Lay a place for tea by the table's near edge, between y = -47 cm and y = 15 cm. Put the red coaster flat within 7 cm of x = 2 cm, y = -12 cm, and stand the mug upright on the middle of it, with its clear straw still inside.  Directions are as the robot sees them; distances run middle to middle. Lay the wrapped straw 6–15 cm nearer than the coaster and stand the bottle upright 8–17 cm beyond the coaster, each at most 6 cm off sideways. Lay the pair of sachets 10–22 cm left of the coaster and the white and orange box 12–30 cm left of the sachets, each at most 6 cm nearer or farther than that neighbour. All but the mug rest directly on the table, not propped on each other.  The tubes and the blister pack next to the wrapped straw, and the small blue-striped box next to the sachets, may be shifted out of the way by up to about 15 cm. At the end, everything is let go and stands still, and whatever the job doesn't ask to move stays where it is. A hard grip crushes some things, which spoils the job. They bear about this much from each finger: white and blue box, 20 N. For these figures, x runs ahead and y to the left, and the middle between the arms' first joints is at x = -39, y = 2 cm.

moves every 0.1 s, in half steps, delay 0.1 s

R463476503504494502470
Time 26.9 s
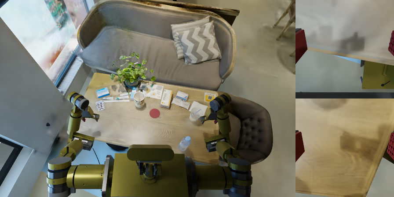C559 R610799374503600499600497498085e618770331 L393799379502600502600498499085e380770334

R428454501507488503471 L501498504
R413444504508486504479 L501498504
R412444507508486504500e453468538
R412444507508486504506e457464537
R416442505507484503500
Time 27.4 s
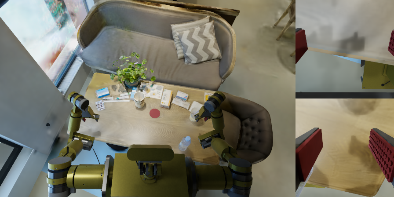C559 R591787376500600506600500508053e607765339 L393799379502600502600498499084e380770334

R451468503504490502500
R487494499
R501504497
R502504499
R502504499
R501504497
hold
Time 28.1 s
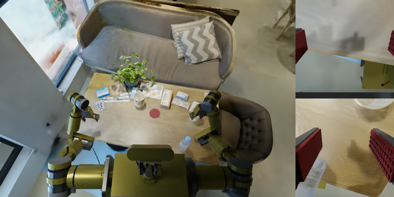C559 R582780376498600509599501514053e601760343 L393799379502600502600498499084e380770334

hold
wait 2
R495502503e500500500
R480502514501496502500e499498503
R459504526505492504500e498494504
R440506537505486504500e497492507
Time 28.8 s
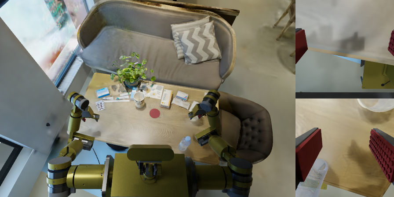C559 R579781378496600509599502515053e601760343 L393799379502600501600498499084e380770334

R424510545506482505500e495488511
R411514550509482506500e495486511
R400520552509480506500e494484512
R393524553509478506500e490482514
R388528553509476506500e490480514
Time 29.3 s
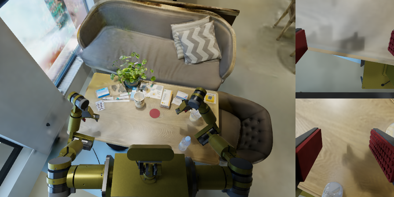C559 R556785392488598516595506532053e600756345 L393799379502600501600498499084e380770334

R387534552512476506500e490480514
R391540549512478506500e491480511
R397544548513478505500e489478512
R405544546512480504500e489478512
R413546543512482504500e486478512
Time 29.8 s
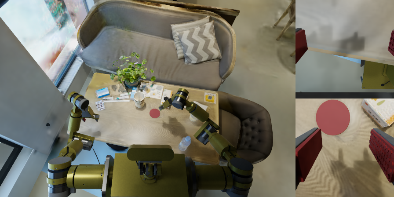C559 R525795406478595523585507552053e598751349 L393799379502600501600498499084e380770334

R422542542514482503500e490482510
R436542537514484503500e491484508
R446538535514486503500e493486507
R460532530511488502500e492488506
R471526525508490502500e492488506
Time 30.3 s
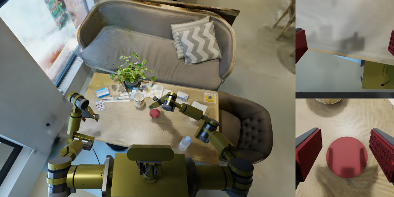C559 R506805416470590531576503565053e595747351 L393799379502600501600498499084e380770334

R478518518507492500500e493490505
R488510511e494494502
R498504504e496498501
hold
hold
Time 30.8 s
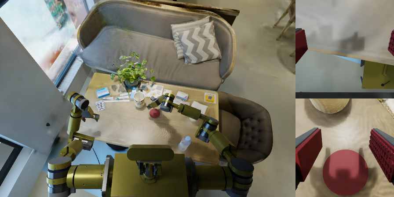C559 R503808420469589533573500568053e594746351 L393799379502600501600498499084e380770334

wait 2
R498538501e498514494
R498606504e497538482
R502622499e495544479
R504564495e498524490
R502514496
hold
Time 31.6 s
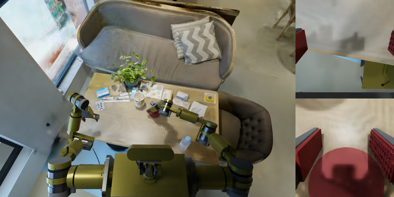C559 R503827419469589533573500568053e593752348 L393799379502600501600498499084e380770334

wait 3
R500502500
R500504500
R500506500e486528483
R500506500e484534480
R494508495
R499506498
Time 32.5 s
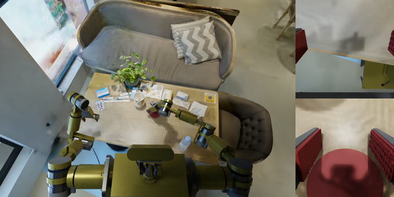C559 R503827420469589533573500568053e591755346 L393799379502600501600498499084e380770334

R500504500
R500504500
R500506500e490514490
R500506500e490516490
R500500500
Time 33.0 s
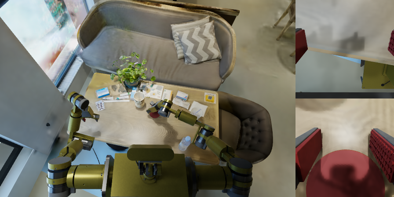C559 R502828420469589533573500568054e591757345 L393799379502600501600498499084e380770334

R500500500
hold
R499500498
R501498497
hold
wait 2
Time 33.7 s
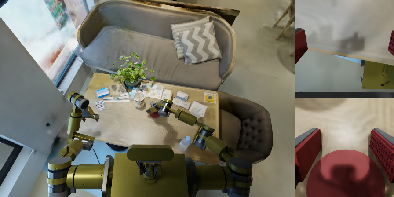C559 R502828420469589533573500568054e590758345 L393799379502600501600498499084e380770334

hold
R505502494
R511504488
R517504483
R521502481498500497500
R522502480495500496500
R520500479495500496500
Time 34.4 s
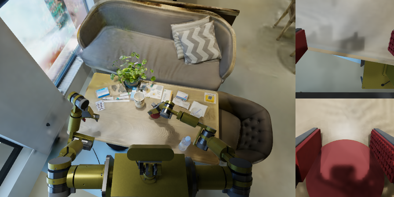C559 R506828416470590533573500568054e594760344 L393799379502600501600498499084e380770334

R520502479
R520502479498500497500e506516488
R520502479497500495500e504516488
R513500484
R515500483496500498500
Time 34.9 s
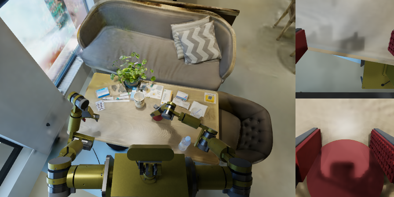C559 R511828411473591530573499568054e596762342 L393799379502600501600498499084e380770334

R520502479
R520502479498500497500
R520502479497500495500
R520502479
R520502479496500498500e506514488
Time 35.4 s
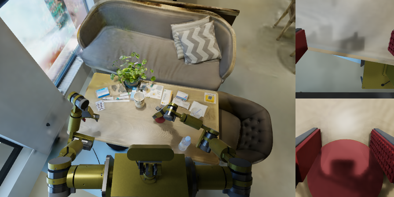C559 R516828406475593528573499568055e599763341 L393799379502600501600498499084e380770334

R521502478495500496500e502514489
R515502483
R515502483498500497500
R518500480
R520500479496500498500
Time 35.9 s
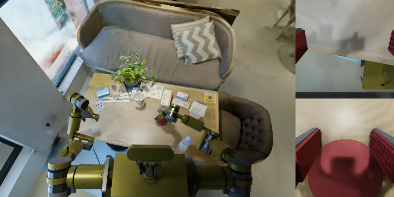C559 R520828401478594525574499568055e601766339 L393799379502600501600498499084e380770334

R521502478495500496500
R520502479
R520502479498500497500
R521502478495498496500e502510492
R516500484e499510491
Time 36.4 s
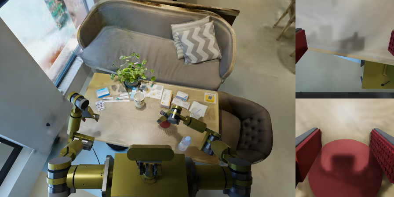C559 R526828395480596522573499568055e604767338 L393799379502600501600498499084e380770334

R515502483498500497500
R518502480497502495500
R520502479
R520500479496500498500
R521502478495498496500
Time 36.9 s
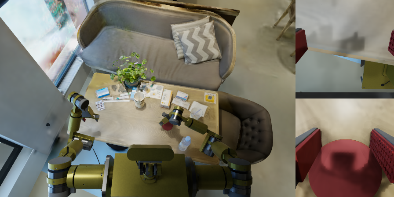C559 R530828390483597519574500568055e606769336 L393799379502600501600498499084e380770334

R520500479
R520502479498500497500
R516502481e499508491
R502476506
R494452526
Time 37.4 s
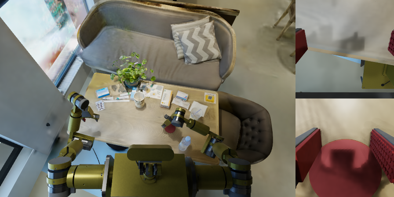C559 R535828385486598516573499568055e607769336 L393799379502600501600498499084e380770334

R495436528493506493506
R501432519485514489506
R498428518485516489505
R499430520484514487500
R498430518484514487500
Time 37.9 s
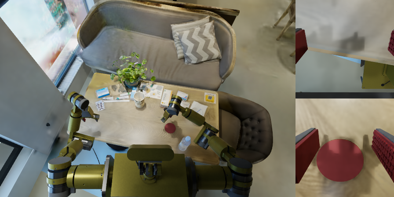C559 R535813390496600506579500561059e596756346 L393799379502600501600498499084e380770334

R500428517485516489500e458402541
R503426498487514492500e483420531
R511422480494512495500
R508424470495510496500
R510426469493510497500
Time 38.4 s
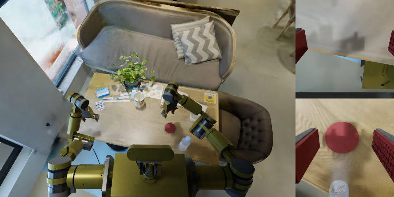C559 R537794389504600494586499550059e588738353 L393799379502600501600498499084e380770334

R510426469493512497500e505450514
R508426470493512497500e507444514
R512424472495510496500
R511424470495510496500
R505456482496506498500
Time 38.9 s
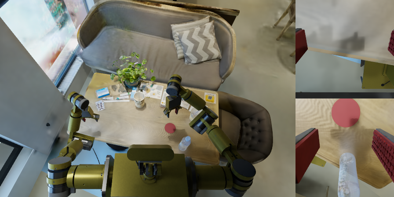C559 R540774380507599487591499541059e587727356 L393799379502600501600498499084e380770334

R499488496e508482504
Re512488504
hold
hold
hold
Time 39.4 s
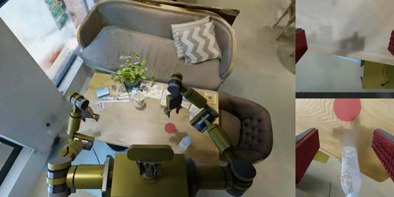C559 R540771378506599486592500539059e588723357 L393799379502600501600498499084e380770334

R502500499e508500502
R505498489502504503500e524500503
R511496478502510506500e547502504
R521494461499512506500e563500503
R532496441498514504500e574498502
R542498424495514503500e585498497
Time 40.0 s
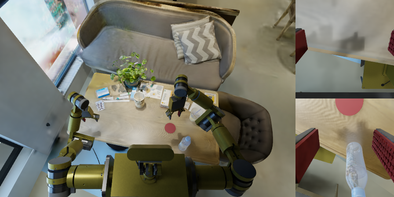C559 R543769372501599486595503532059e598723357 L393799379502600501600498499084e380770334

R554502406492514498500e589494494
R563506395489514495500e585492489
R568506394488512494500e580492486
R565506401489510491500e566492486
R554504421490508490500e550492487
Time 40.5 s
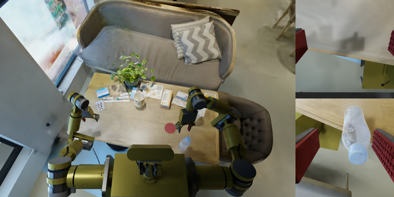C559 R557770346501597477598503518059e618722355 L393799379502600501600498499084e380770334

R535502452494504495500e530494491
R513502481e514498495
R504500495
hold
hold
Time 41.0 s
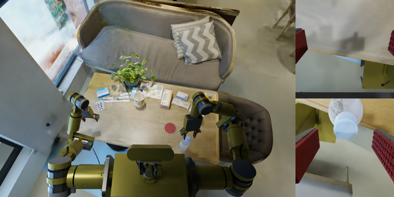C559 R563770338504596474599500516059e624722354 L393799379502600501600498499084e380770334

hold
R502512496
R501524494
R499522496e486540497
R499522498e483546497
R496526498
R501528497
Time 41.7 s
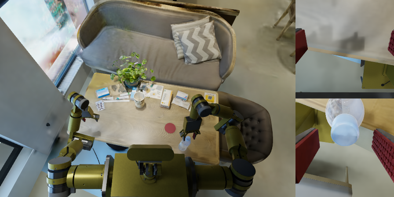C559 R563776337504596473599500516059e623728353 L393799379502600501600498499084e380770334

R502528499
R501516497500500500494e489532495
R501504497500500500494e486522497
R496500498500498500488
R500500500500498500488
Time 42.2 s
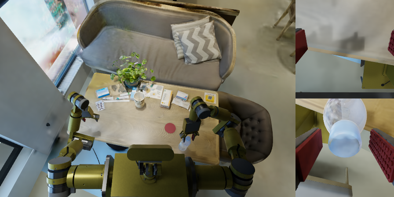C559 R563780336504596473599500516051e622734352 L393799379502600501600498499084e380770334

R500500500500500500488
R500500500500500500488
R500500500500500500488
R500500500500500500488
R500500500500500500488
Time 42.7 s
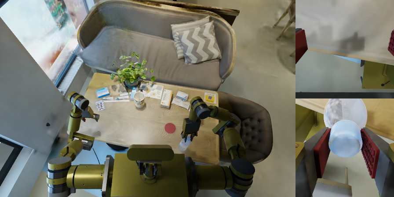C559 R563780336504596473599500516032e622734352 L393799379502600501600498499084e380770334

R500500500500500500488
R500500500500500500494
R500500500500500500494
R500492500500500500494
R500484500500500500504
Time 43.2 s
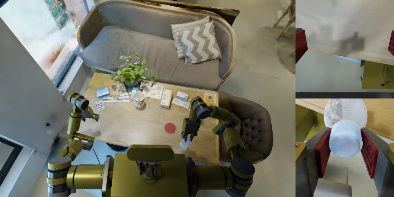C559 R563780336504596473599500516031e622734352 L393799379502600501600498499084e380770334

R499480516500514500500
R494478531500528500500e503492501
R493476536500532500500e503492501
R492476535500532500500
R494476533500532500500
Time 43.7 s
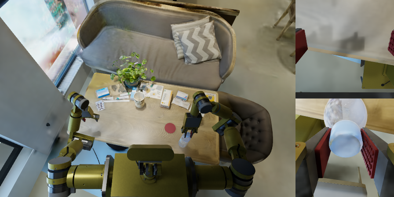C559 R562775342500596473600500497031e623731352 L393799379502600501600498499084e380770334

R492476535500532500500
R498486521500518500500
R499496506
hold
hold
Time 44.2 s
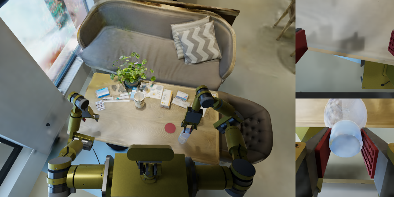C559 R561771348495596473598499480031e624728353 L393799379502600501600498499084e380770334

R496500508500504500500e500498500
R482500530499516503500e497494502
R466500556498530504500e489490505
R458500583497540502500e481484508
R455504604497548502500e478478510
R463508618498554501500e478476510
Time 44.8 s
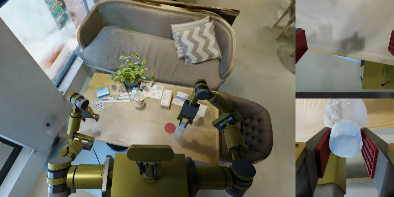C559 R554771362486595474590501456031e622725354 L393799379502600501600498499084e380770334

R476512626500556500500e475476510
R490514626501554497500e475474510
R503516617501548497500e477474509
R511516597501540497500e480480506
R515514570499532496500e483484504
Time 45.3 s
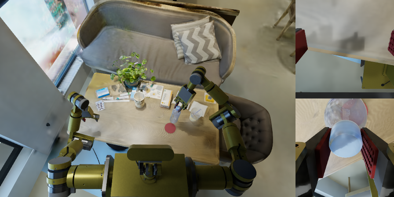C559 R550775393476596483559500419031e616720356 L393799379502600501600498499084e380770334

R510508542501518497500e490490502
R504502517502506499500e498496501
hold
hold
hold
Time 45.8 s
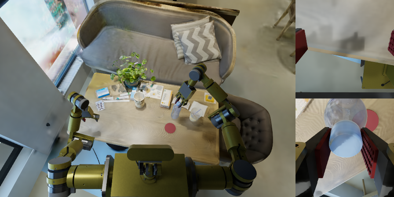C559 R552777401476596486549500413031e614718356 L393799379502600501600498499084e380770334

hold
R500512500
R500524500
R499522498
R499510498500500500530
R500502500500500500530
R500500500500500500524
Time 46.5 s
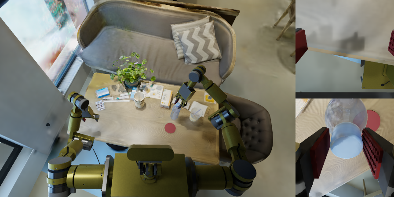C559 R551780401476596486549500413045e615720356 L393799379502600501600498499084e380770334

R500500500500500500506
hold
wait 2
R500460500
R500420500
R491434516507490495524
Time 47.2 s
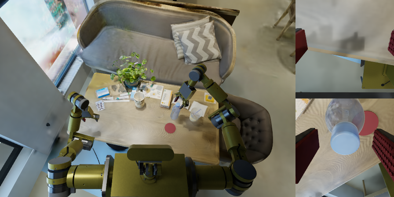C559 R552775401477596487549500413059e613717357 L393799379502600501600498499084e380770334

R487464531515480490524
R484476533515478487518
R486476532515478487505
R486474532516478489500
R486474532516478489500
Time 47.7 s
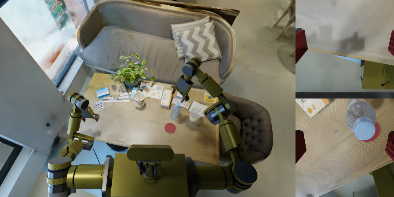C559 R549765409487599495564505423082e603705358 L393799379502600501600498499084e380770334

R484476533515476487500
R484476533517476486500e452484497
R491484518510488493500e473498499
R494496502
hold
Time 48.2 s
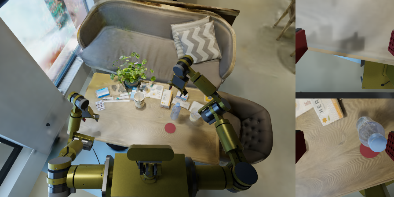C559 R546760416496600506576507436082e594701357 L393799379502600501600498499084e380770334

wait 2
R500514507502498499500e497508502
R498548526507494495500e490532502
R495592545512486489500e481560504
R489626554516478484500e471584501
R483642556517472483500e468598496
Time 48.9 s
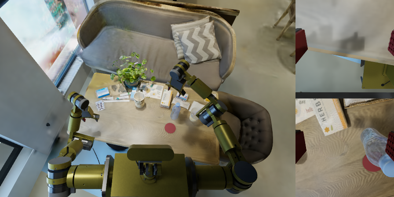C559 R545773423501599513581507442082e592709358 L393799379502600501600498499084e380770334

R475646549519468482500e468604488
R469638536517466483500e470602482
R464618522516466484500e472590478
R466588511512472489500e479570480
R478554503505482494500e488544486
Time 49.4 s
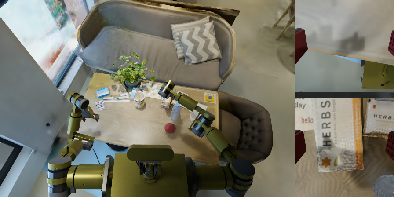C559 R539806435509595531595501469082e584732355 L393799379502600501600498499084e380770334

R490522500503494498500e495516493
R497504499
hold
hold
hold
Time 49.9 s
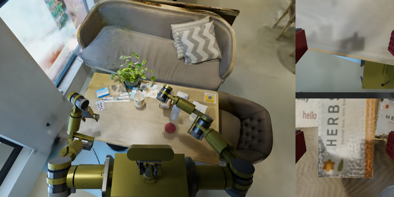C559 R536811435509594534597500474082e583737353 L393799379502600501600498499084e380770334

R500512500
R502524499
R503522498
R502524499
R500526500e486526488
R499528498e485528486
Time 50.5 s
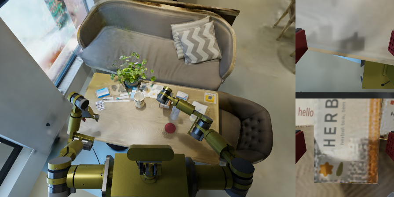C559 R537816436509593535597500474082e583740352 L393799379502600501600498499084e380770334

R497532495
R499524498
R500512500498498501495
R500502500500498500495
R500500500500500500495
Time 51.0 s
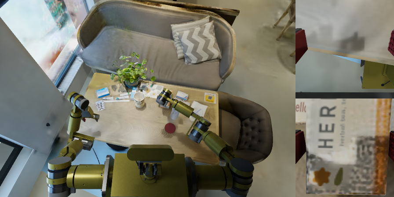C559 R537821435509593535597500475080e581744350 L393799379502600501600498499084e380770334

R500500500500500500492
R500500500500500500492
R500500500500500500492
R500500500500500500492
R500500500500500500495
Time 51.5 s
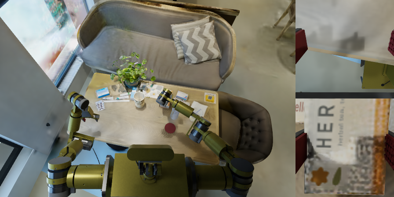C559 R537821435509593535597500475070e581744350 L393799379502600501600498499084e380770334

R500500500500500500495
R500486500500500500506
R502474499
R483458485500494500500
R466446468500490500500e493504497
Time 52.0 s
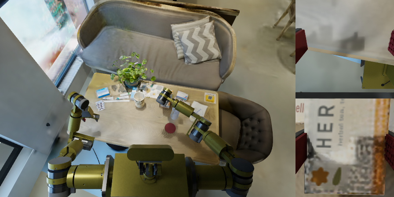C559 R537818434509594534597500475070e581743351 L393799379502600501600498499084e380770334

R458442464500488500500e489504495
R458444464500488500500
R458444464500488500500
R458444464501486502500
R466446448501476502500
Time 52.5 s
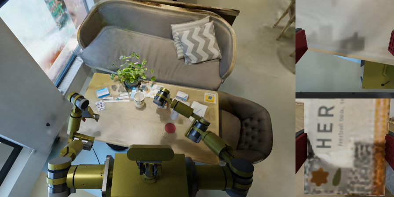C559 R527803425505594535599500485070e580743350 L393799379502600501600498499084e380770334

R478448433500468500500
R484452428500466500500
R483450427500466500500
R483452427500466500500
R481450428501466502500
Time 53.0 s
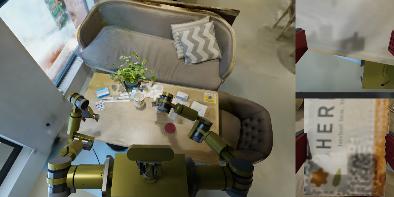C559 R520789407495594535599500515070e584745351 L393799379502600501600498499084e380770334

R481450428501466502500
R481450428500464500500
R489472459500480500500
R496492491
hold
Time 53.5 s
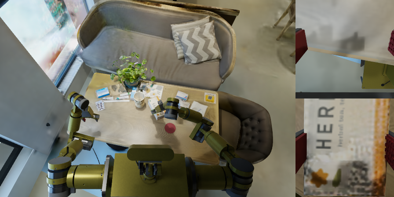C559 R517779391486594532592500540070e585745351 L393799379502600501600498499084e380770334

hold
R492510498500496500500e496504498
R465534492497486499500e489518491
R437566483496472498500e475534481
R413590470496462498500e468546471
R401604459496456501500e462552463
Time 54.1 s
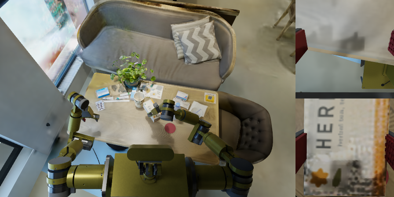C559 R507788389482594529585500553070e582749348 L393799379502600501600498499084e380770334

R397608450498452501500e461556459
R402602446501454502500e460550457
R412588447501460502500e464540459
R430566456501468502500e470530467
R458538471501480502500e481518479
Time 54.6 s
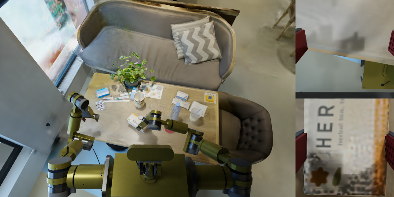C559 R482813377471594519557500582070e573761339 L393799379502600501600498499084e380770334

R484514487500494500500e494508492
R498504497
hold
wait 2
R500512500
R500524500
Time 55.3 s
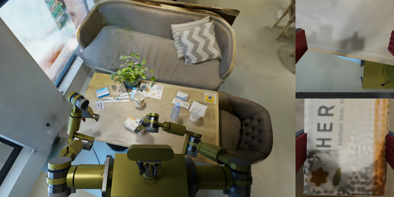C559 R478817375470594518552500586070e571763336 L393799379502600501600498499084e380770334

R502530499
R500520500e509502503
R500506500500498500514e507496507
R501500502500498500513
R500500500500500500511
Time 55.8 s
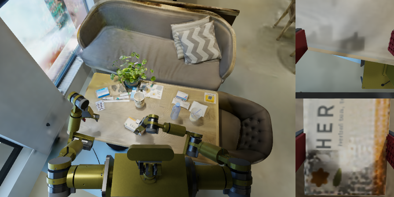C559 R478821375470594518552500586075e572764336 L393799379502600501600498499084e380770334

hold
hold
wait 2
R500460500
R500418500
R520420522501514502495
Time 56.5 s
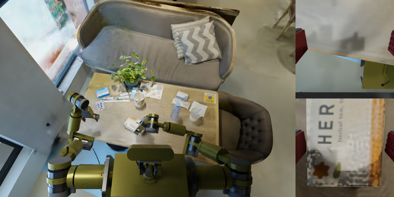C559 R479817375471594518551499586082e572762337 L393799379502600501600498499084e380770334

R543438541501528502495e515472526
R553446548500532500495e520472525
R554446550502532499492
R529468528500520500492
R505490507500504500492
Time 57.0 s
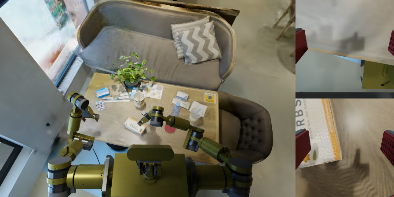C559 R489801384475594524570500571072e574756342 L393799379502600501600498499084e380770334

R500500500500500500492
R500500500500500500492
R500500500500500500492
R500500500500500500492
R500500500500500500492
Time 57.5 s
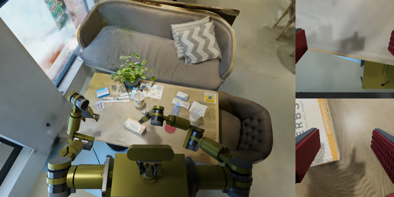C559 R490800384475594525571500571056e574755343 L393799379502600501600498499084e380770334

R500500500500500500492
R500500500500500500492
R500500500500500500492
R500500500500500500492
R500500500500500500495
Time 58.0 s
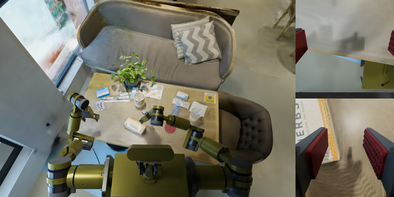C559 R490800384475594525571500571039e574755343 L393799379502600501600498499084e380770334

hold
hold
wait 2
R503504505500502500500e503500501
R513512522499510498500e505494507
R525524546497522495500e506484513
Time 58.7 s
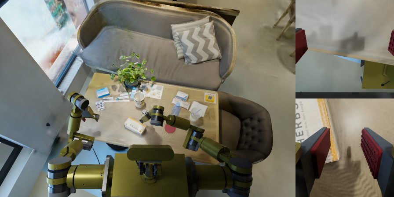C559 R490801385476594525572500569035e574754343 L393799379502600501600498499084e380770334

R540532567495532493500e507474517
R557536585494540495500e512468521
R574540600494548495500e514464524
R590538608497554495500e514458524
R604534611497558495500e514454524
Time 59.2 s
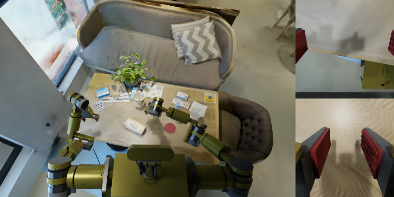C559 R504811407490596527592499539035e576747348 L393799379502600501600498499084e380770334

R615528610498560497500e513450522
R624518604501562497500e515452521
R628512596502560499500e515452519
R623506582503556501500e516456516
R614500567504550502500e515462514
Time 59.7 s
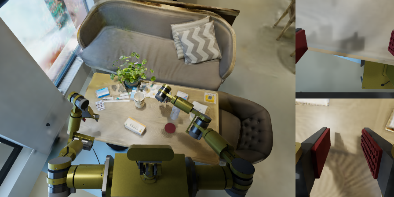C559 R535817434507596527599498484035e580735353 L393799379502600501600498499084e380770334

R596496550504540502500e514470510
R576496535503530501500e507476507
R544496521503518501500e503484505
R516498509500506500500e503494501
hold
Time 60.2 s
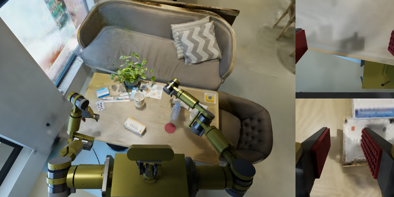C559 R555817443513596526590500456035e582728355 L393799379502600501600498499084e380770334

Re506502501
Re508504502
Re510506500
Re508504502
Re508504502
Re508504502
R500512500e503512498
R500524500e497518495
R499528498
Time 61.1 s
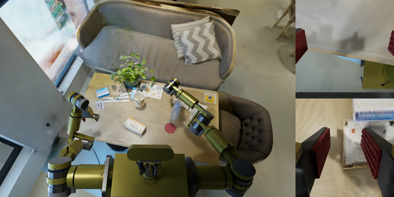C559 R555818444513596526590500456035e580728355 L393799379502600501600498499084e380770334

R500528500
R500526500
R499524498e492510496
R500528500
R499518498500502500494
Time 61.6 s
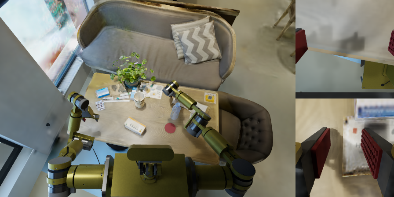C559 R555825444513596526590500456035e577729354 L393799379502600501600498499084e380770334

R501504497500502500494e508510502
R499500498500500500488e513510501
R500502500500500500488
R499502498500500500488
R499500498500500500489e508506502
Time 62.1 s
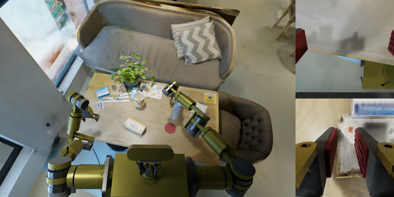C559 R555825445514595527590499457018e576729353 L393799379502600501600498499084e380770334

R502502499500500500491
R500502500501500502493
R500502500500500500495
R502502499500500500495e493494500
R502500499500500500495
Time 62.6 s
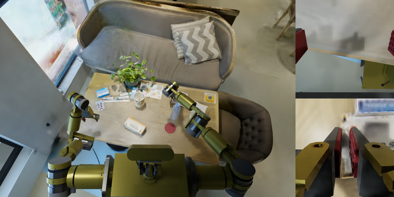C559 R554826445513595527590500456008e577731354 L393799379502600501600498499084e380770334

R504490499500500500504e501496502
R497476499e504494502
R508444487e544518504
R516418474
R520416476500516500500
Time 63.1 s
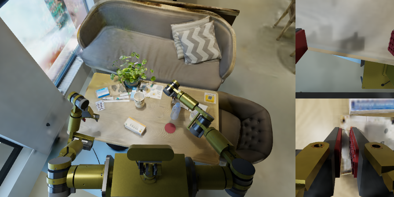C559 R556818442513596526590500456008e583732354 L393799379502600501600498499084e380770334

R517422479500530500500
R511418480500532500500
R511418480500532500500
R511418480501532502500
R511418478501534502500
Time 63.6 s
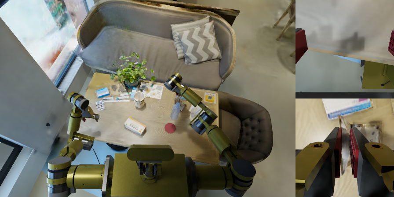C559 R561797436520596521574499433008e586726356 L393799379502600501600498499084e380770334

R511418480502534499500
R509418482502532499500
R504452488500518500500
R501486497e507482503
Re509492503
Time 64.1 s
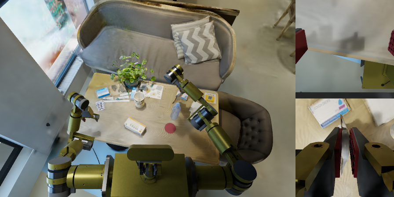C559 R563780431524596516556500417008e583715357 L393799379502600501600498499084e380770334

hold
hold
hold
hold
hold
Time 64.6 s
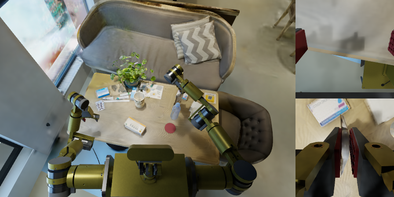C559 R564780431525596516555500417008e583714357 L393799379502600501600498499084e380770334

R491500497499502503500e503500501
R468500486498508511500e503490501
R442498472495516521500e503478501
R422492462491522526500e497466499
R412486454489526527500e494460499
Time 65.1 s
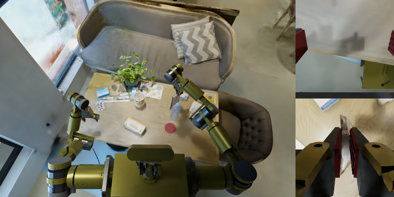C559 R554780427515598511547503412008e583711357 L393799379502600501600498499084e380770334

R410480451488528528500e496460498
R418478452486526525500e498462497
R437478461488520518500e495468496
R461484476492512510500e501482497
R487494492498504504500e503494501
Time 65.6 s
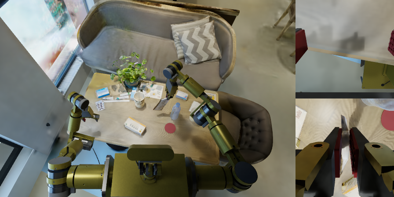C559 R534776415494600499526500403008e582702356 L393799379502600501600498499084e380770334

hold
hold
hold
hold
hold
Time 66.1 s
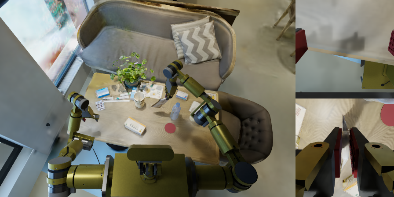C559 R533775414493600498525500403008e582702356 L393799379502600501600498499084e380770334

hold
hold
hold
R498502497e500504500
R491506484499502498500e501510502
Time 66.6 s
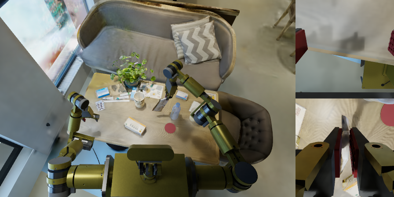C559 R533775414493600499525500403008e582702356 L393799379502600501600498499084e380770334

R482512471498502497500e499520503
R475518457495502496500e499530503
R470522443495504496500e499540503
R466524431497504495500e504550502
R468524422497504495500e503556501
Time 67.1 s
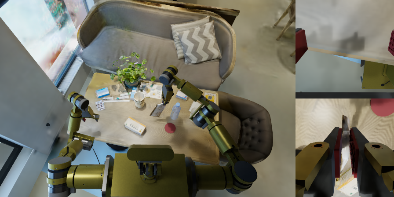C559 R526779403496600495521496402008e582709357 L393799379502600501600498499084e380770334

R471524416498506497500e502558499
R473522412499506496500e503562498
R480518409501508497500e501562494
R482512408503508501500e503564491
R488510413503508501500e502562489
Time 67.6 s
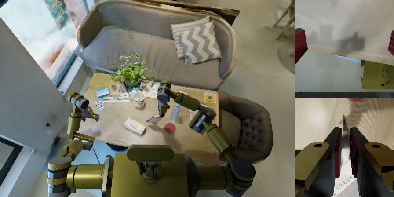C559 R520783380499600495513495401008e583725356 L393799379502600501600498499084e380770334

R493506420502510503500e501558487
R497504426503510505500e503556486
R500502434503510505500e503550486
R502500443503510508500e503542486
R504498456502508506500e502536489
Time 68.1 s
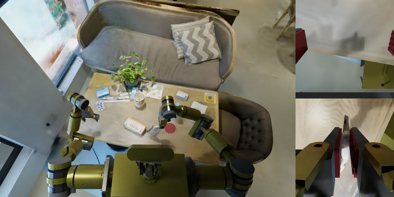C559 R519784361496600499502499400008e583738353 L393799379502600501600498499084e380770334

R504498468502506503500e499524491
R502498482e501514494
R500500493e501506497
hold
hold
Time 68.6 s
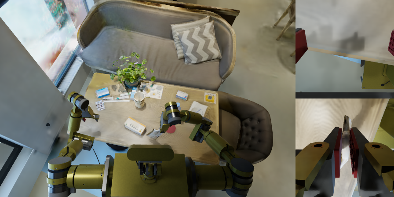C559 R520784355493600500499500400008e583743351 L393799379502600501600498499084e380770334

hold
hold
hold
hold
hold
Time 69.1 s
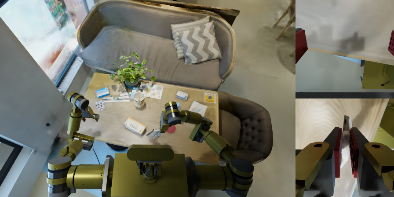C559 R520784355493600500498500400008e584743351 L393799379502600501600498499084e380770334

R498504511e504500499
R492516542498500501500e508496502
R491528575e512492504
R498536592e513490505
R506534589e512490506
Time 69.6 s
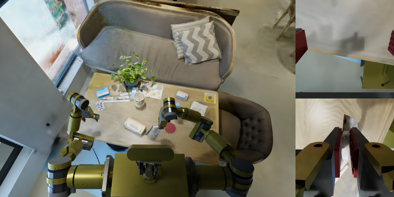C559 R518789365493600500499499400008e585742352 L393799379502600501600498499084e380770334

R509524562e508494504
R505510525e504498502
R501502504
hold
hold
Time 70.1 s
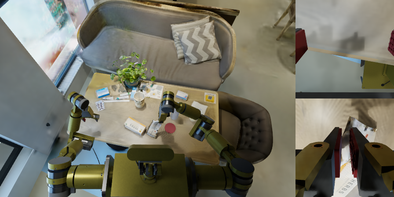C559 R519793376493600499499499400008e586741352 L393799379502600501600498499084e380770334

hold
R494510509e499502498
R481542528499500503500e492508496
R471580549497502502500e484516491
R477608565e475518488
R488614567502500499500e475518488
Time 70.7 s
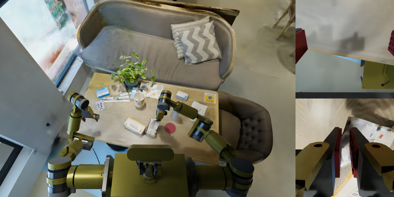C559 R514804385491600499498499400008e584743351 L393799379502600501600498499084e380770334

R502602555e480516489
R507568534501500497500e485508493
R505528511e492502498
R500506500
hold
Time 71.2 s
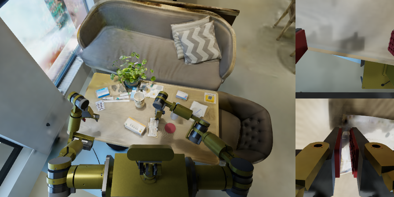C559 R514822394493600500498500400008e580745349 L393799379502600501600498499084e380770334

hold
hold
R500510507
R500518514
R501522516
R501516512
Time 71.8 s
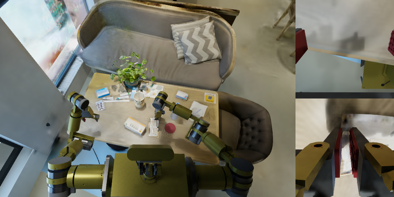C559 R514825396493600500498500400008e579745349 L393799379502600501600498499084e380770334

R501506504500500500527e488508494
R498500501500500500527e491508494
R496502498500500500522
R500500500500500500505
hold
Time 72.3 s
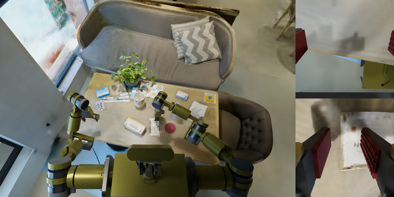C559 R514826397493600500498500400034e578746349 L393799379502600501600498499084e380770334

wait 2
R499474503
R499450506
R503428505500494500500
R510418500500488500500
R511414502503486501500
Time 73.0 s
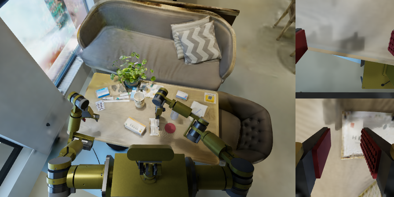C559 R515815398494600499501500400034e578741350 L393799379502600501600498499084e380770334

R511414502503488501500
R511414502500488500500
R510414500500486500500
R510414500500488500500
R512414499500488500500
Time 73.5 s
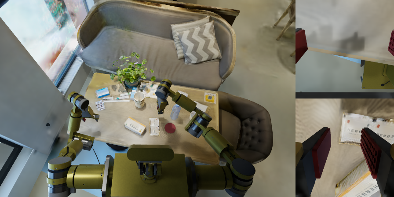C559 R519793397494600499514500401034e580730354 L393799379502600501600498499084e380770334

R540422501501486502500e540448516
R568432504501484502500e567460516
R585438507502484499500
R581440505500486500500
R581438505500486500500
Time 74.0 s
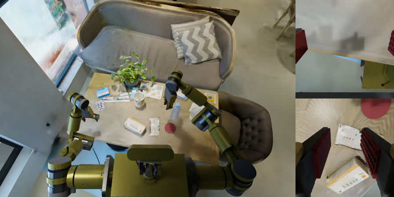C559 R533774397494600498528500404034e591720357 L393799379502600501600498499084e380770334

R581438505500486500500
R580438503501486502500
R580438503501484502500e559460498
R581438505502484499500e554456497
R583436503502486499500
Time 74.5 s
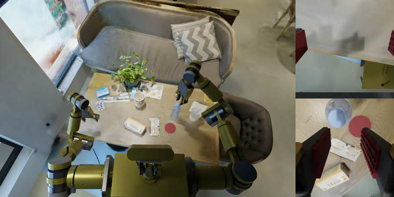C559 R554758397494600497542500409034e604712358 L393799379502600501600498499084e380770334

R546462502500494500500
R512490504
hold
hold
hold
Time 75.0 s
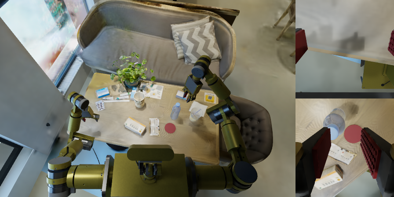C559 R562751398494600497546500411034e609707357 L393799379502600501600498499084e380770334

L503504505e502502499
L511510519504496499500e503504498
L518520536509492499500e505508494
L525530553513490501500e508510494
L531538569514486503500e511512492
L534542581518486502500e513514491
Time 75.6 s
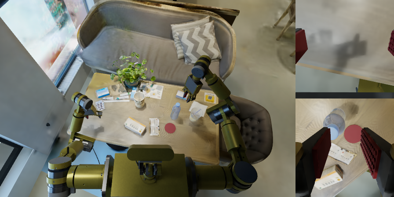C559 R562751398494600497546500411034e609707357 L397803390501599510600498506084e381772333

L536544590522488504500e514516488
L536546594526490506500e517518486
L539544597529492507500e519520485
L542540595529496507500e519518485
L547532592531500506500e517518486
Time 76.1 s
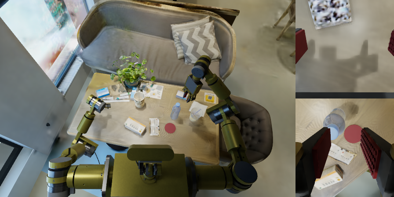C559 R562751398494600497546500411034e609707357 L407814416495594534599499516084e385776330

L552524586531504506500e516518484
L557518575529508507500e517516486
L559514564528510505500e516514484
L557510550524510503500e512514486
L551506535519508504500e512510489
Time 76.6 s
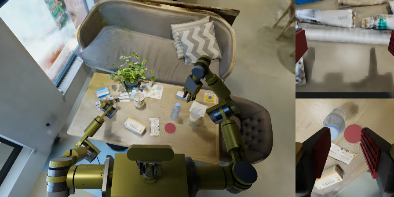C559 R562751398494600497546500411034e609707357 L422819437494580560599500510084e390780327

L540502523514508503500e510506493
L525504512507506503500e505504497
L508502504e502500499
hold
hold
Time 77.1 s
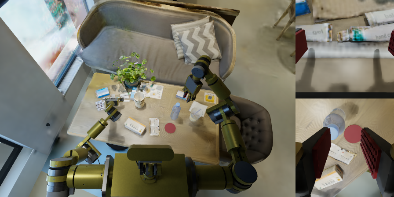C559 R562751398494600497546500411034e609707357 L429819442496575566600501506084e391781325

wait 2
L500516510e500500500
L499546523e503500501
L499552523499498498500e504500499
L497526509e503500501
L498504501
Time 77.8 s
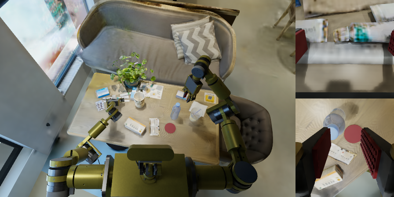C559 R562751398494600497546500411034e609707357 L429827445496575566600500506084e392781325

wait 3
L500502500
L500504500
L500506500
L500506500
L500506500
L500504500
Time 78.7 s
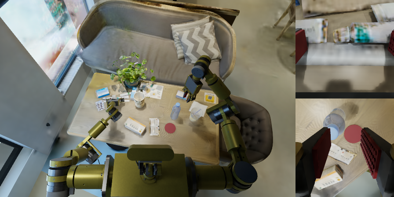C559 R562751398494600497546500411034e609707357 L429828445496575566600500506084e392781325

L500506500
L500506500
L500500500
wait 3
L499502498
L501506497
L505506487
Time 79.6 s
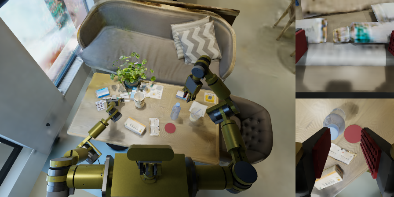C559 R562751398494600497546500411034e609707357 L429828446496574567600500506084e392781325

L507504475
L509504472
L509504472
L507502475
L510504476
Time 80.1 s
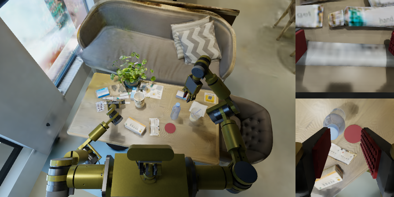C559 R562751398494600497546500411034e609707357 L431828440496574567600500506085e392784321

L511504473
L509502472
L509504472
L510504476
L504484485
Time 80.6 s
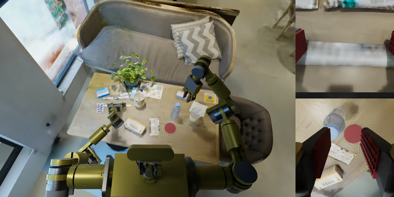C559 R562751398494600497546500411034e609707357 L433828434496574567600501505085e392786318

L502462492
L487448492490512500460
L473438489479524498460
L461432493476524497464
L462430495476524497485
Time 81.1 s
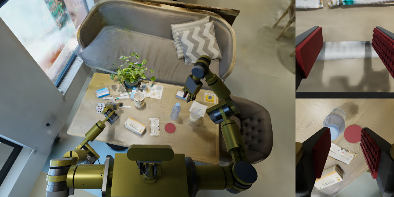C559 R562751398494600497546500411034e609707357 L431819429504582557600499494046e389782323

L478458500489514498500
L492482506500502500505
hold
hold
hold
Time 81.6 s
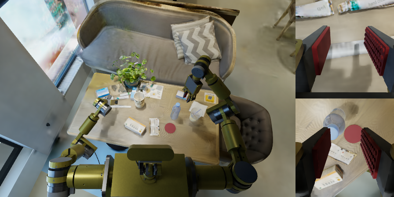C559 R562751398494600497546500411034e609707357 L426812429509586550599498486039e384776330

L501502502500502500500e500498500
L499506503498506504500e501496504
L498508504496512508500e502490510
L498512504495518511500e501486516
L496516505493522515500e503484518
L495518506491526518500e504478524
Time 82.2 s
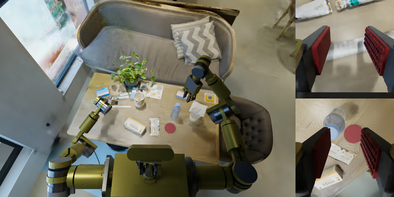C559 R562751398494600497546500411034e609707357 L426815429508588546597504476039e384774332

L495518506491530518500e504476527
L492520506489534520500e504474527
L489520505488536521500e506468530
L487518506487538519500e506466530
L485516503485540517500e506464530
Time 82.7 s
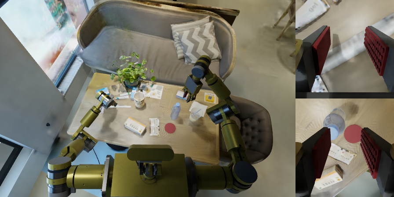C559 R562751398494600497546500411034e609707357 L423820430504594535582517446039e385767339

L484512501484540516500e506462530
L483510500484540516500e506460530
L482508498485540513500e505458528
L481504496484540511500e504458527
L479500495484538509500e505458525
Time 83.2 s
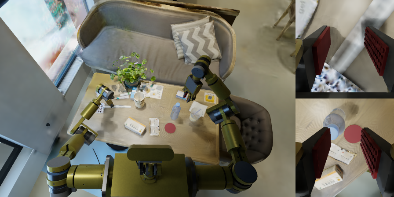C559 R562751398494600497546500411034e609707357 L419824429500598519552516416039e387757347

L481498494486536507500e506460523
L483498493486534505500e505462521
L485496493487532502500e505464518
L485492493488528501500e504466517
L487492492491524501500e505470514
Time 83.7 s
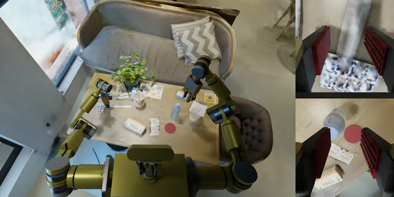C559 R562751398494600497546500411034e609707357 L414824427499600506521506402039e388747352

L490492492491522501500e504474512
L494494495493518500500e505476511
L496494498496512498500e502484506
L496498498497506499500e499492503
Le501496502
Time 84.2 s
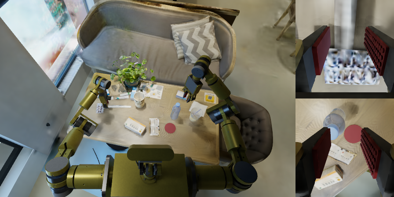C559 R562751398494600497546500411034e609707357 L412823425500600499505499400039e389742355

hold
hold
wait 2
L501508502e500502500
L499526503500504500500e503506498
L499530503e503506498
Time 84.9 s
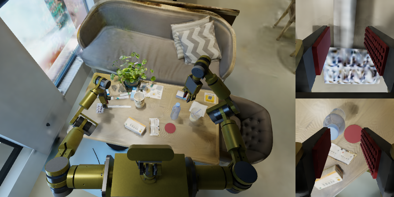C559 R562751398494600497546500411034e609707357 L411824426500600499504499400039e389741355

L500516500e502504499
L499504498
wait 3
L500502500
L500504500
L500504500
L500504500
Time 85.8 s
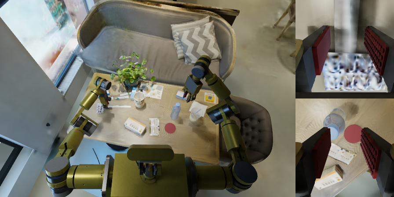C559 R562751398494600497546500411034e609707357 L411827426499600499502499400039e390742355

L500506500
L500506500
L500506500
L500506500
L500504500
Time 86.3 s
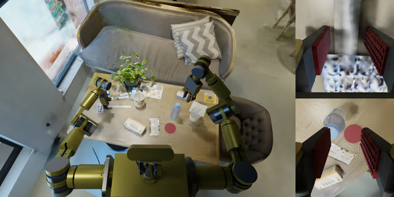C559 R562751398494600497546500411034e609707357 L411828426499600499502499400039e390742355

L500500500
hold
L499500498
L499498498
hold
L502500499500500500495
L500500500500500500495
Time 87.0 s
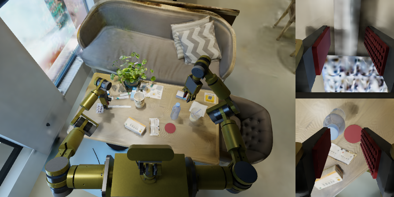C559 R562751398494600497546500411034e609707357 L412828426499600499502499400039e390742355

L500500500500500500494
L500498500500500500494
L500500500500500500494
L500500500500500500494
L500500500500500500494
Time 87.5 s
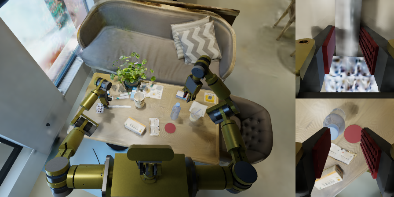C559 R562751398494600497546500411034e609707357 L412828426500600499502499400028e390742355

L500500500500500500495
L500500500500500500494
L500500500500500500495
L500500500500500500495
L510496493500500500507
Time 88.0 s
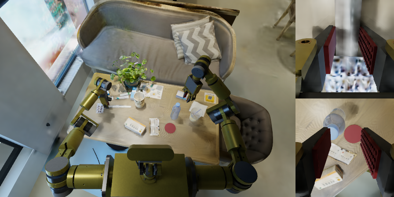C559 R562751398494600497546500411034e609707357 L412828426500600499502499400026e390743355

L521494488
L524494488
L524492488
L514494493
L511466495
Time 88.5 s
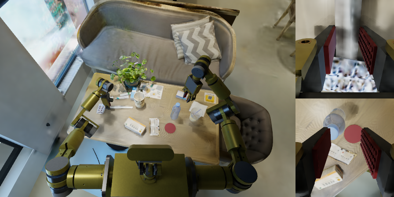C559 R562751398494600497546500411034e609707357 L416826423500600499502499400026e390745354

L510434493
L505426479
L500430461
L496434452
L496436452
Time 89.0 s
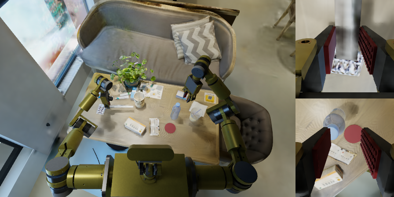C559 R562751398494600497546500411034e609707357 L418810416499600499502499400026e387745353

L496434452
L499434452
L499434452
L497434453
L499462474
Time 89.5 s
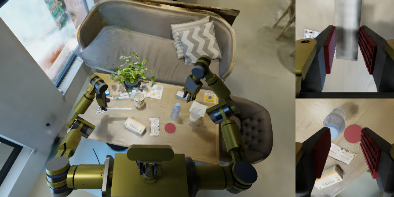C559 R562751398494600497546500411034e609707357 L417793402499600498502498400026e383746352

L501490494
hold
hold
L514506500e507502500
L556520493e527510501
L612538478501502497500e550520499
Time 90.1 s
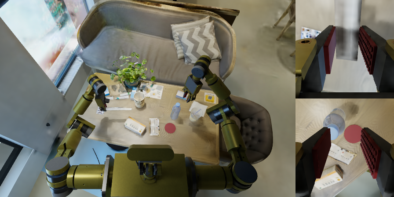C559 R562751398494600497546500411034e609707357 L419790400499600499502499400026e385747352

L661552459503506493500e571530494
L697556433503506491500e590534489
L721552407502508489500e602532482
L729540385501508484500e608528476
L721526366499508481500e603524470
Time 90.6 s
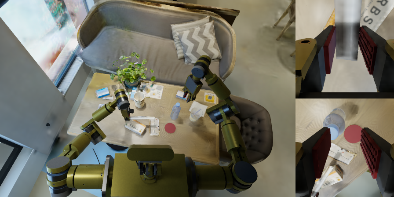C559 R562751398494600497546500411034e609707357 L467803384507600501500501400026e406754349

L699510359498508480500e595516468
L665498366497506482500e580510468
L622492391497506485500e562506474
L570492432499504491500e537504484
L525496473e514500493
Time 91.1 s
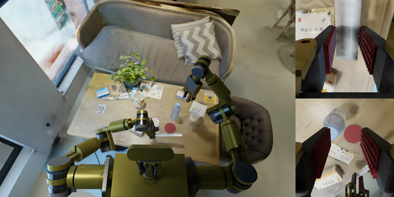C559 R562751398494600497546500411034e609707357 L510805352523597499495500400026e426757342

L505498494
hold
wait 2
L502522503e498518487
L505574504499500498500e498558458
L501616497e495584430
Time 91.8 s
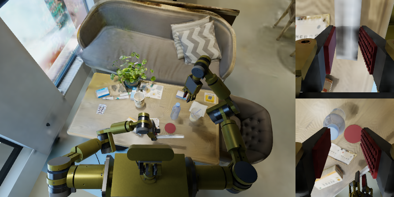C559 R562751398494600497546500411034e609707357 L512809351524597499495501400026e428760340

L495600489e497568439
L496546491e499530471
L498510497
hold
hold
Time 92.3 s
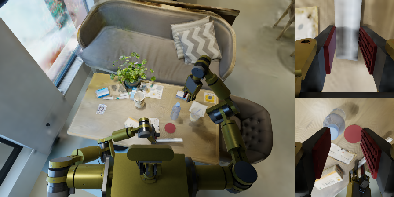C559 R562751398494600497546500411034e609707357 L512823350524597498495499400026e427771330

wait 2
L500512500
L500524500
L500520500
L500508500501500502514
L500500500501500502514
L500500500500500500511
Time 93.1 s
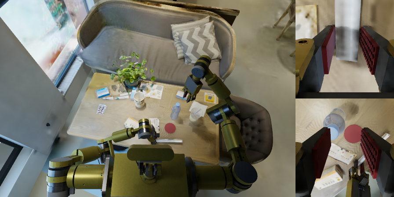C559 R562751398494600497546500411034e609707357 L513826350524597499495500400033e427772329

hold
hold
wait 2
L500470500
L500440500
L494428516500488500500
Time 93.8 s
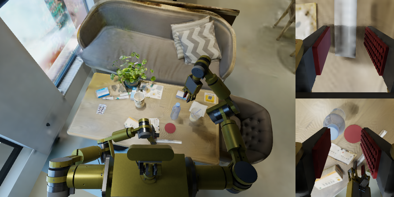C559 R562751398494600497546500411034e609707357 L512823350523597498495499400039e427771330

L483428531500478500500
L479428536502476499500
L479428536502474499500
L480428538502474499500
L479428539502474499500
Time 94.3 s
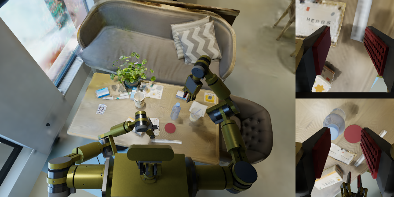C559 R562751398494600497546500411034e609707357 L507804358523597503516500401039e429763336

L477428538500474500500
L477428538500476500500e489442544
L487456524502486499500e489464527
L495486511
hold
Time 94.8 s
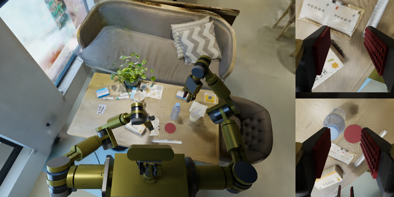C559 R562751398494600497546500411034e609707357 L503789366523597508534500406039e428753345

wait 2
L501504516502494499500e496502501
L505512563507474493500e484508501
L501518621516450484500e468518503
L486518668524436478500e455524502
L465510692532434476500e447528500
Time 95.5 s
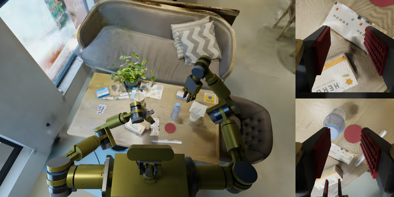C559 R562751398494600497546500411034e609707357 L504791385527593524558504419039e423755345

L447500693534438476500e446526499
L437490673534448479500e450522498
L442484630527462483500e459518497
L460490576518478490500e476510497
L483498529508492497500e490504500
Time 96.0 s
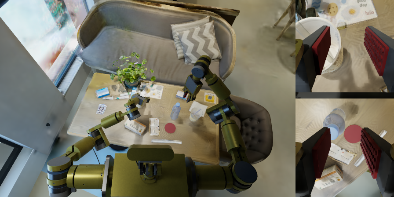C559 R562751398494600497546500411034e609707357 L492789427525576561590506456039e412760345

L496500505
hold
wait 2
L500512500
L498524501
L498524501
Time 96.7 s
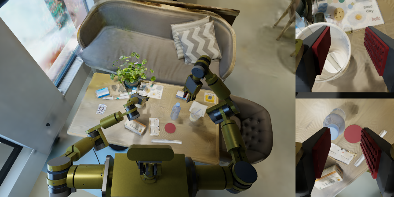C559 R562751398494600497546500411034e609707357 L490790430524574563591506458039e410761344

L500524500
L500528500
L500530500
L499530498e507520483
L499530498e508522480
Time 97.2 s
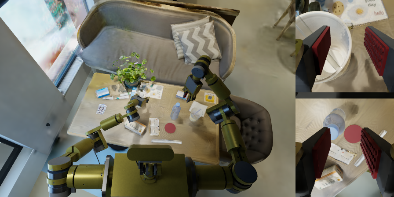C559 R562751398494600497546500411034e609707357 L490797430524574563591506458039e409764342

L501518497497500499493
L500506500498500501493
L501500502500500500487
L500500500500500500487
L500500500500500500487
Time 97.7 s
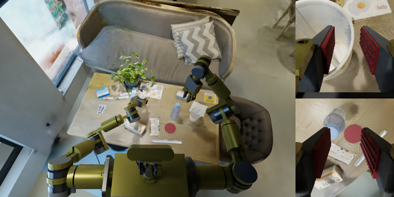C559 R562751398494600497546500411034e609707357 L490801430524575562591506458025e410767340

L500500500500500500488
L500500500500500500491
L500500500500500500492
L500500500500500500494
L500500500500500500495
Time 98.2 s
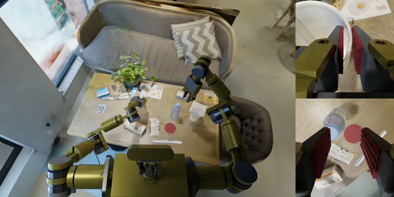C559 R562751398494600497546500411034e609707357 L490801430524575562591506458009e410767340

L500500500500500500495
L500488500
L500476500
L512460468500516500492
L522448436502532499492
L526446426502536499492
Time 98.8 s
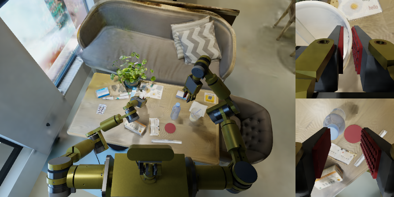C559 R562751398494600497546500411034e609707357 L492794424529575559587506451009e409766341

L522450426500534500492e486502500
L525446427500534500492e494500502
L525446427499534498492
L525446427501534497492
L523446428502534499492
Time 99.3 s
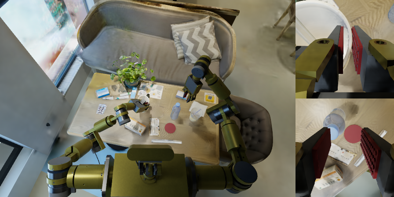C559 R562751398494600497546500411034e609707357 L498781404547575546566505425009e405765342

L525448427500534500492
L523444428500534500492
L523444428502536499492
L523444428502536499492
L513468459500518500492
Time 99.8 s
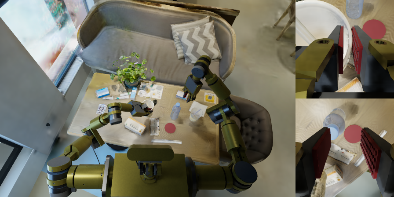C559 R562751398494600497546500411034e609707357 L504768384559575529537506407009e404759347

L504488492
hold
hold
hold
L508506497500504500492e502502499
L526520489499514503492e506500498
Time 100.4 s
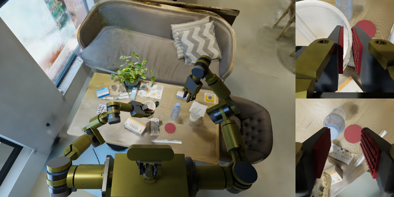C559 R562751398494600497546500411034e609707357 L505765381561575525532506406009e405757348

L550538480499524506492e514498500
L567554470499532506492e520496501
L577564464498538504492e524496500
L580570461497542502492e527494501
L579570460497540499492e529492499
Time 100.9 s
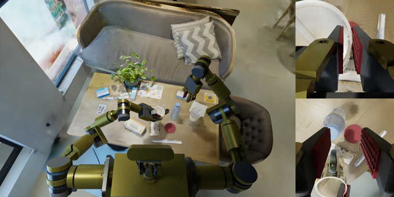C559 R562751398494600497546500411034e609707357 L521778374563577507504506400009e410756348

L573566464498536497492e529492499
L563560471498530497492e528492498
L551552479499522496492e523492498
L539538485499516496492e516496499
L520522491499508498492e512496499
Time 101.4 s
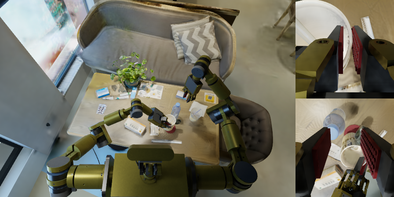C559 R562751398494600497546500411034e609707357 L538794366565575488475505403009e416754348

L509508496e503500501
hold
hold
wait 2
L505510504
L510520508
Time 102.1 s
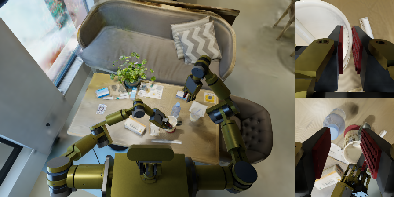C559 R562751398494600497546500411034e609707357 L540796365565575486473505404009e418754347

L506514505
L503510501
L502512499
L499506498500500500527
L499502498500500500527e503510493
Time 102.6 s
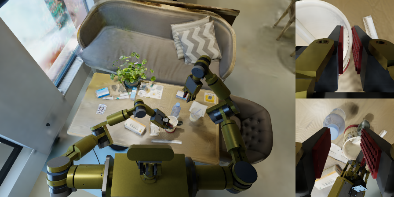C559 R562751398494600497546500411034e609707357 L541799366565575486473505404010e419754347

L500500500500500500524e504508495
L502500499499500498506
hold
hold
hold
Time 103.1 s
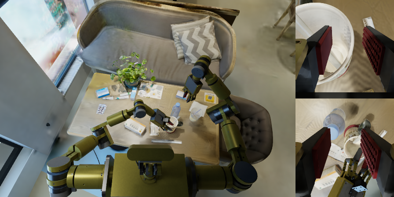C559 R562751398494600497546500411034e609707357 L542799366565574486473506404035e419755346

L500462500
L500424500
L476422500502500499540
L448438495502500499540
L436446496500500500538
L437446497500500500519
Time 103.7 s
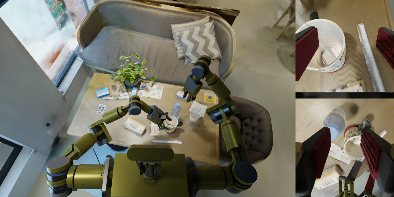C559 R562751398494600497546500411034e609707357 L535783365565574486473505404070e415751350

L437444497502500499506
L437444497
L466468500
L491492501
hold
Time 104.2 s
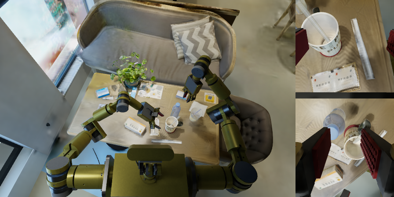C559 R562751398494600497546500411034e609707357 L522772364566574486473506404082e406748352

Le495492503
Le495492503
hold
hold
hold
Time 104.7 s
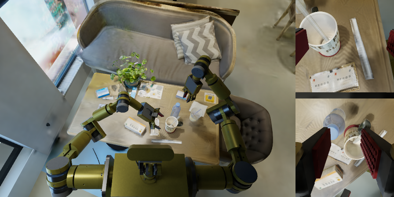C559 R562751398494600497546500411034e609707357 L522772364566574486473506404082e405748353

hold
hold
hold
hold
hold
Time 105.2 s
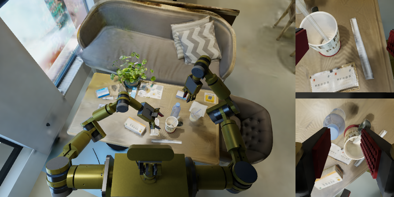C559 R562751398494600497546500411034e609707357 L522772364566574486473506404082e405748353

hold
hold
hold
hold
hold
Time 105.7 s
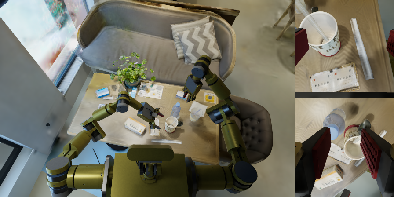C559 R562751398494600497546500411034e609707357 L522772364566574486473506404082e405748353

done
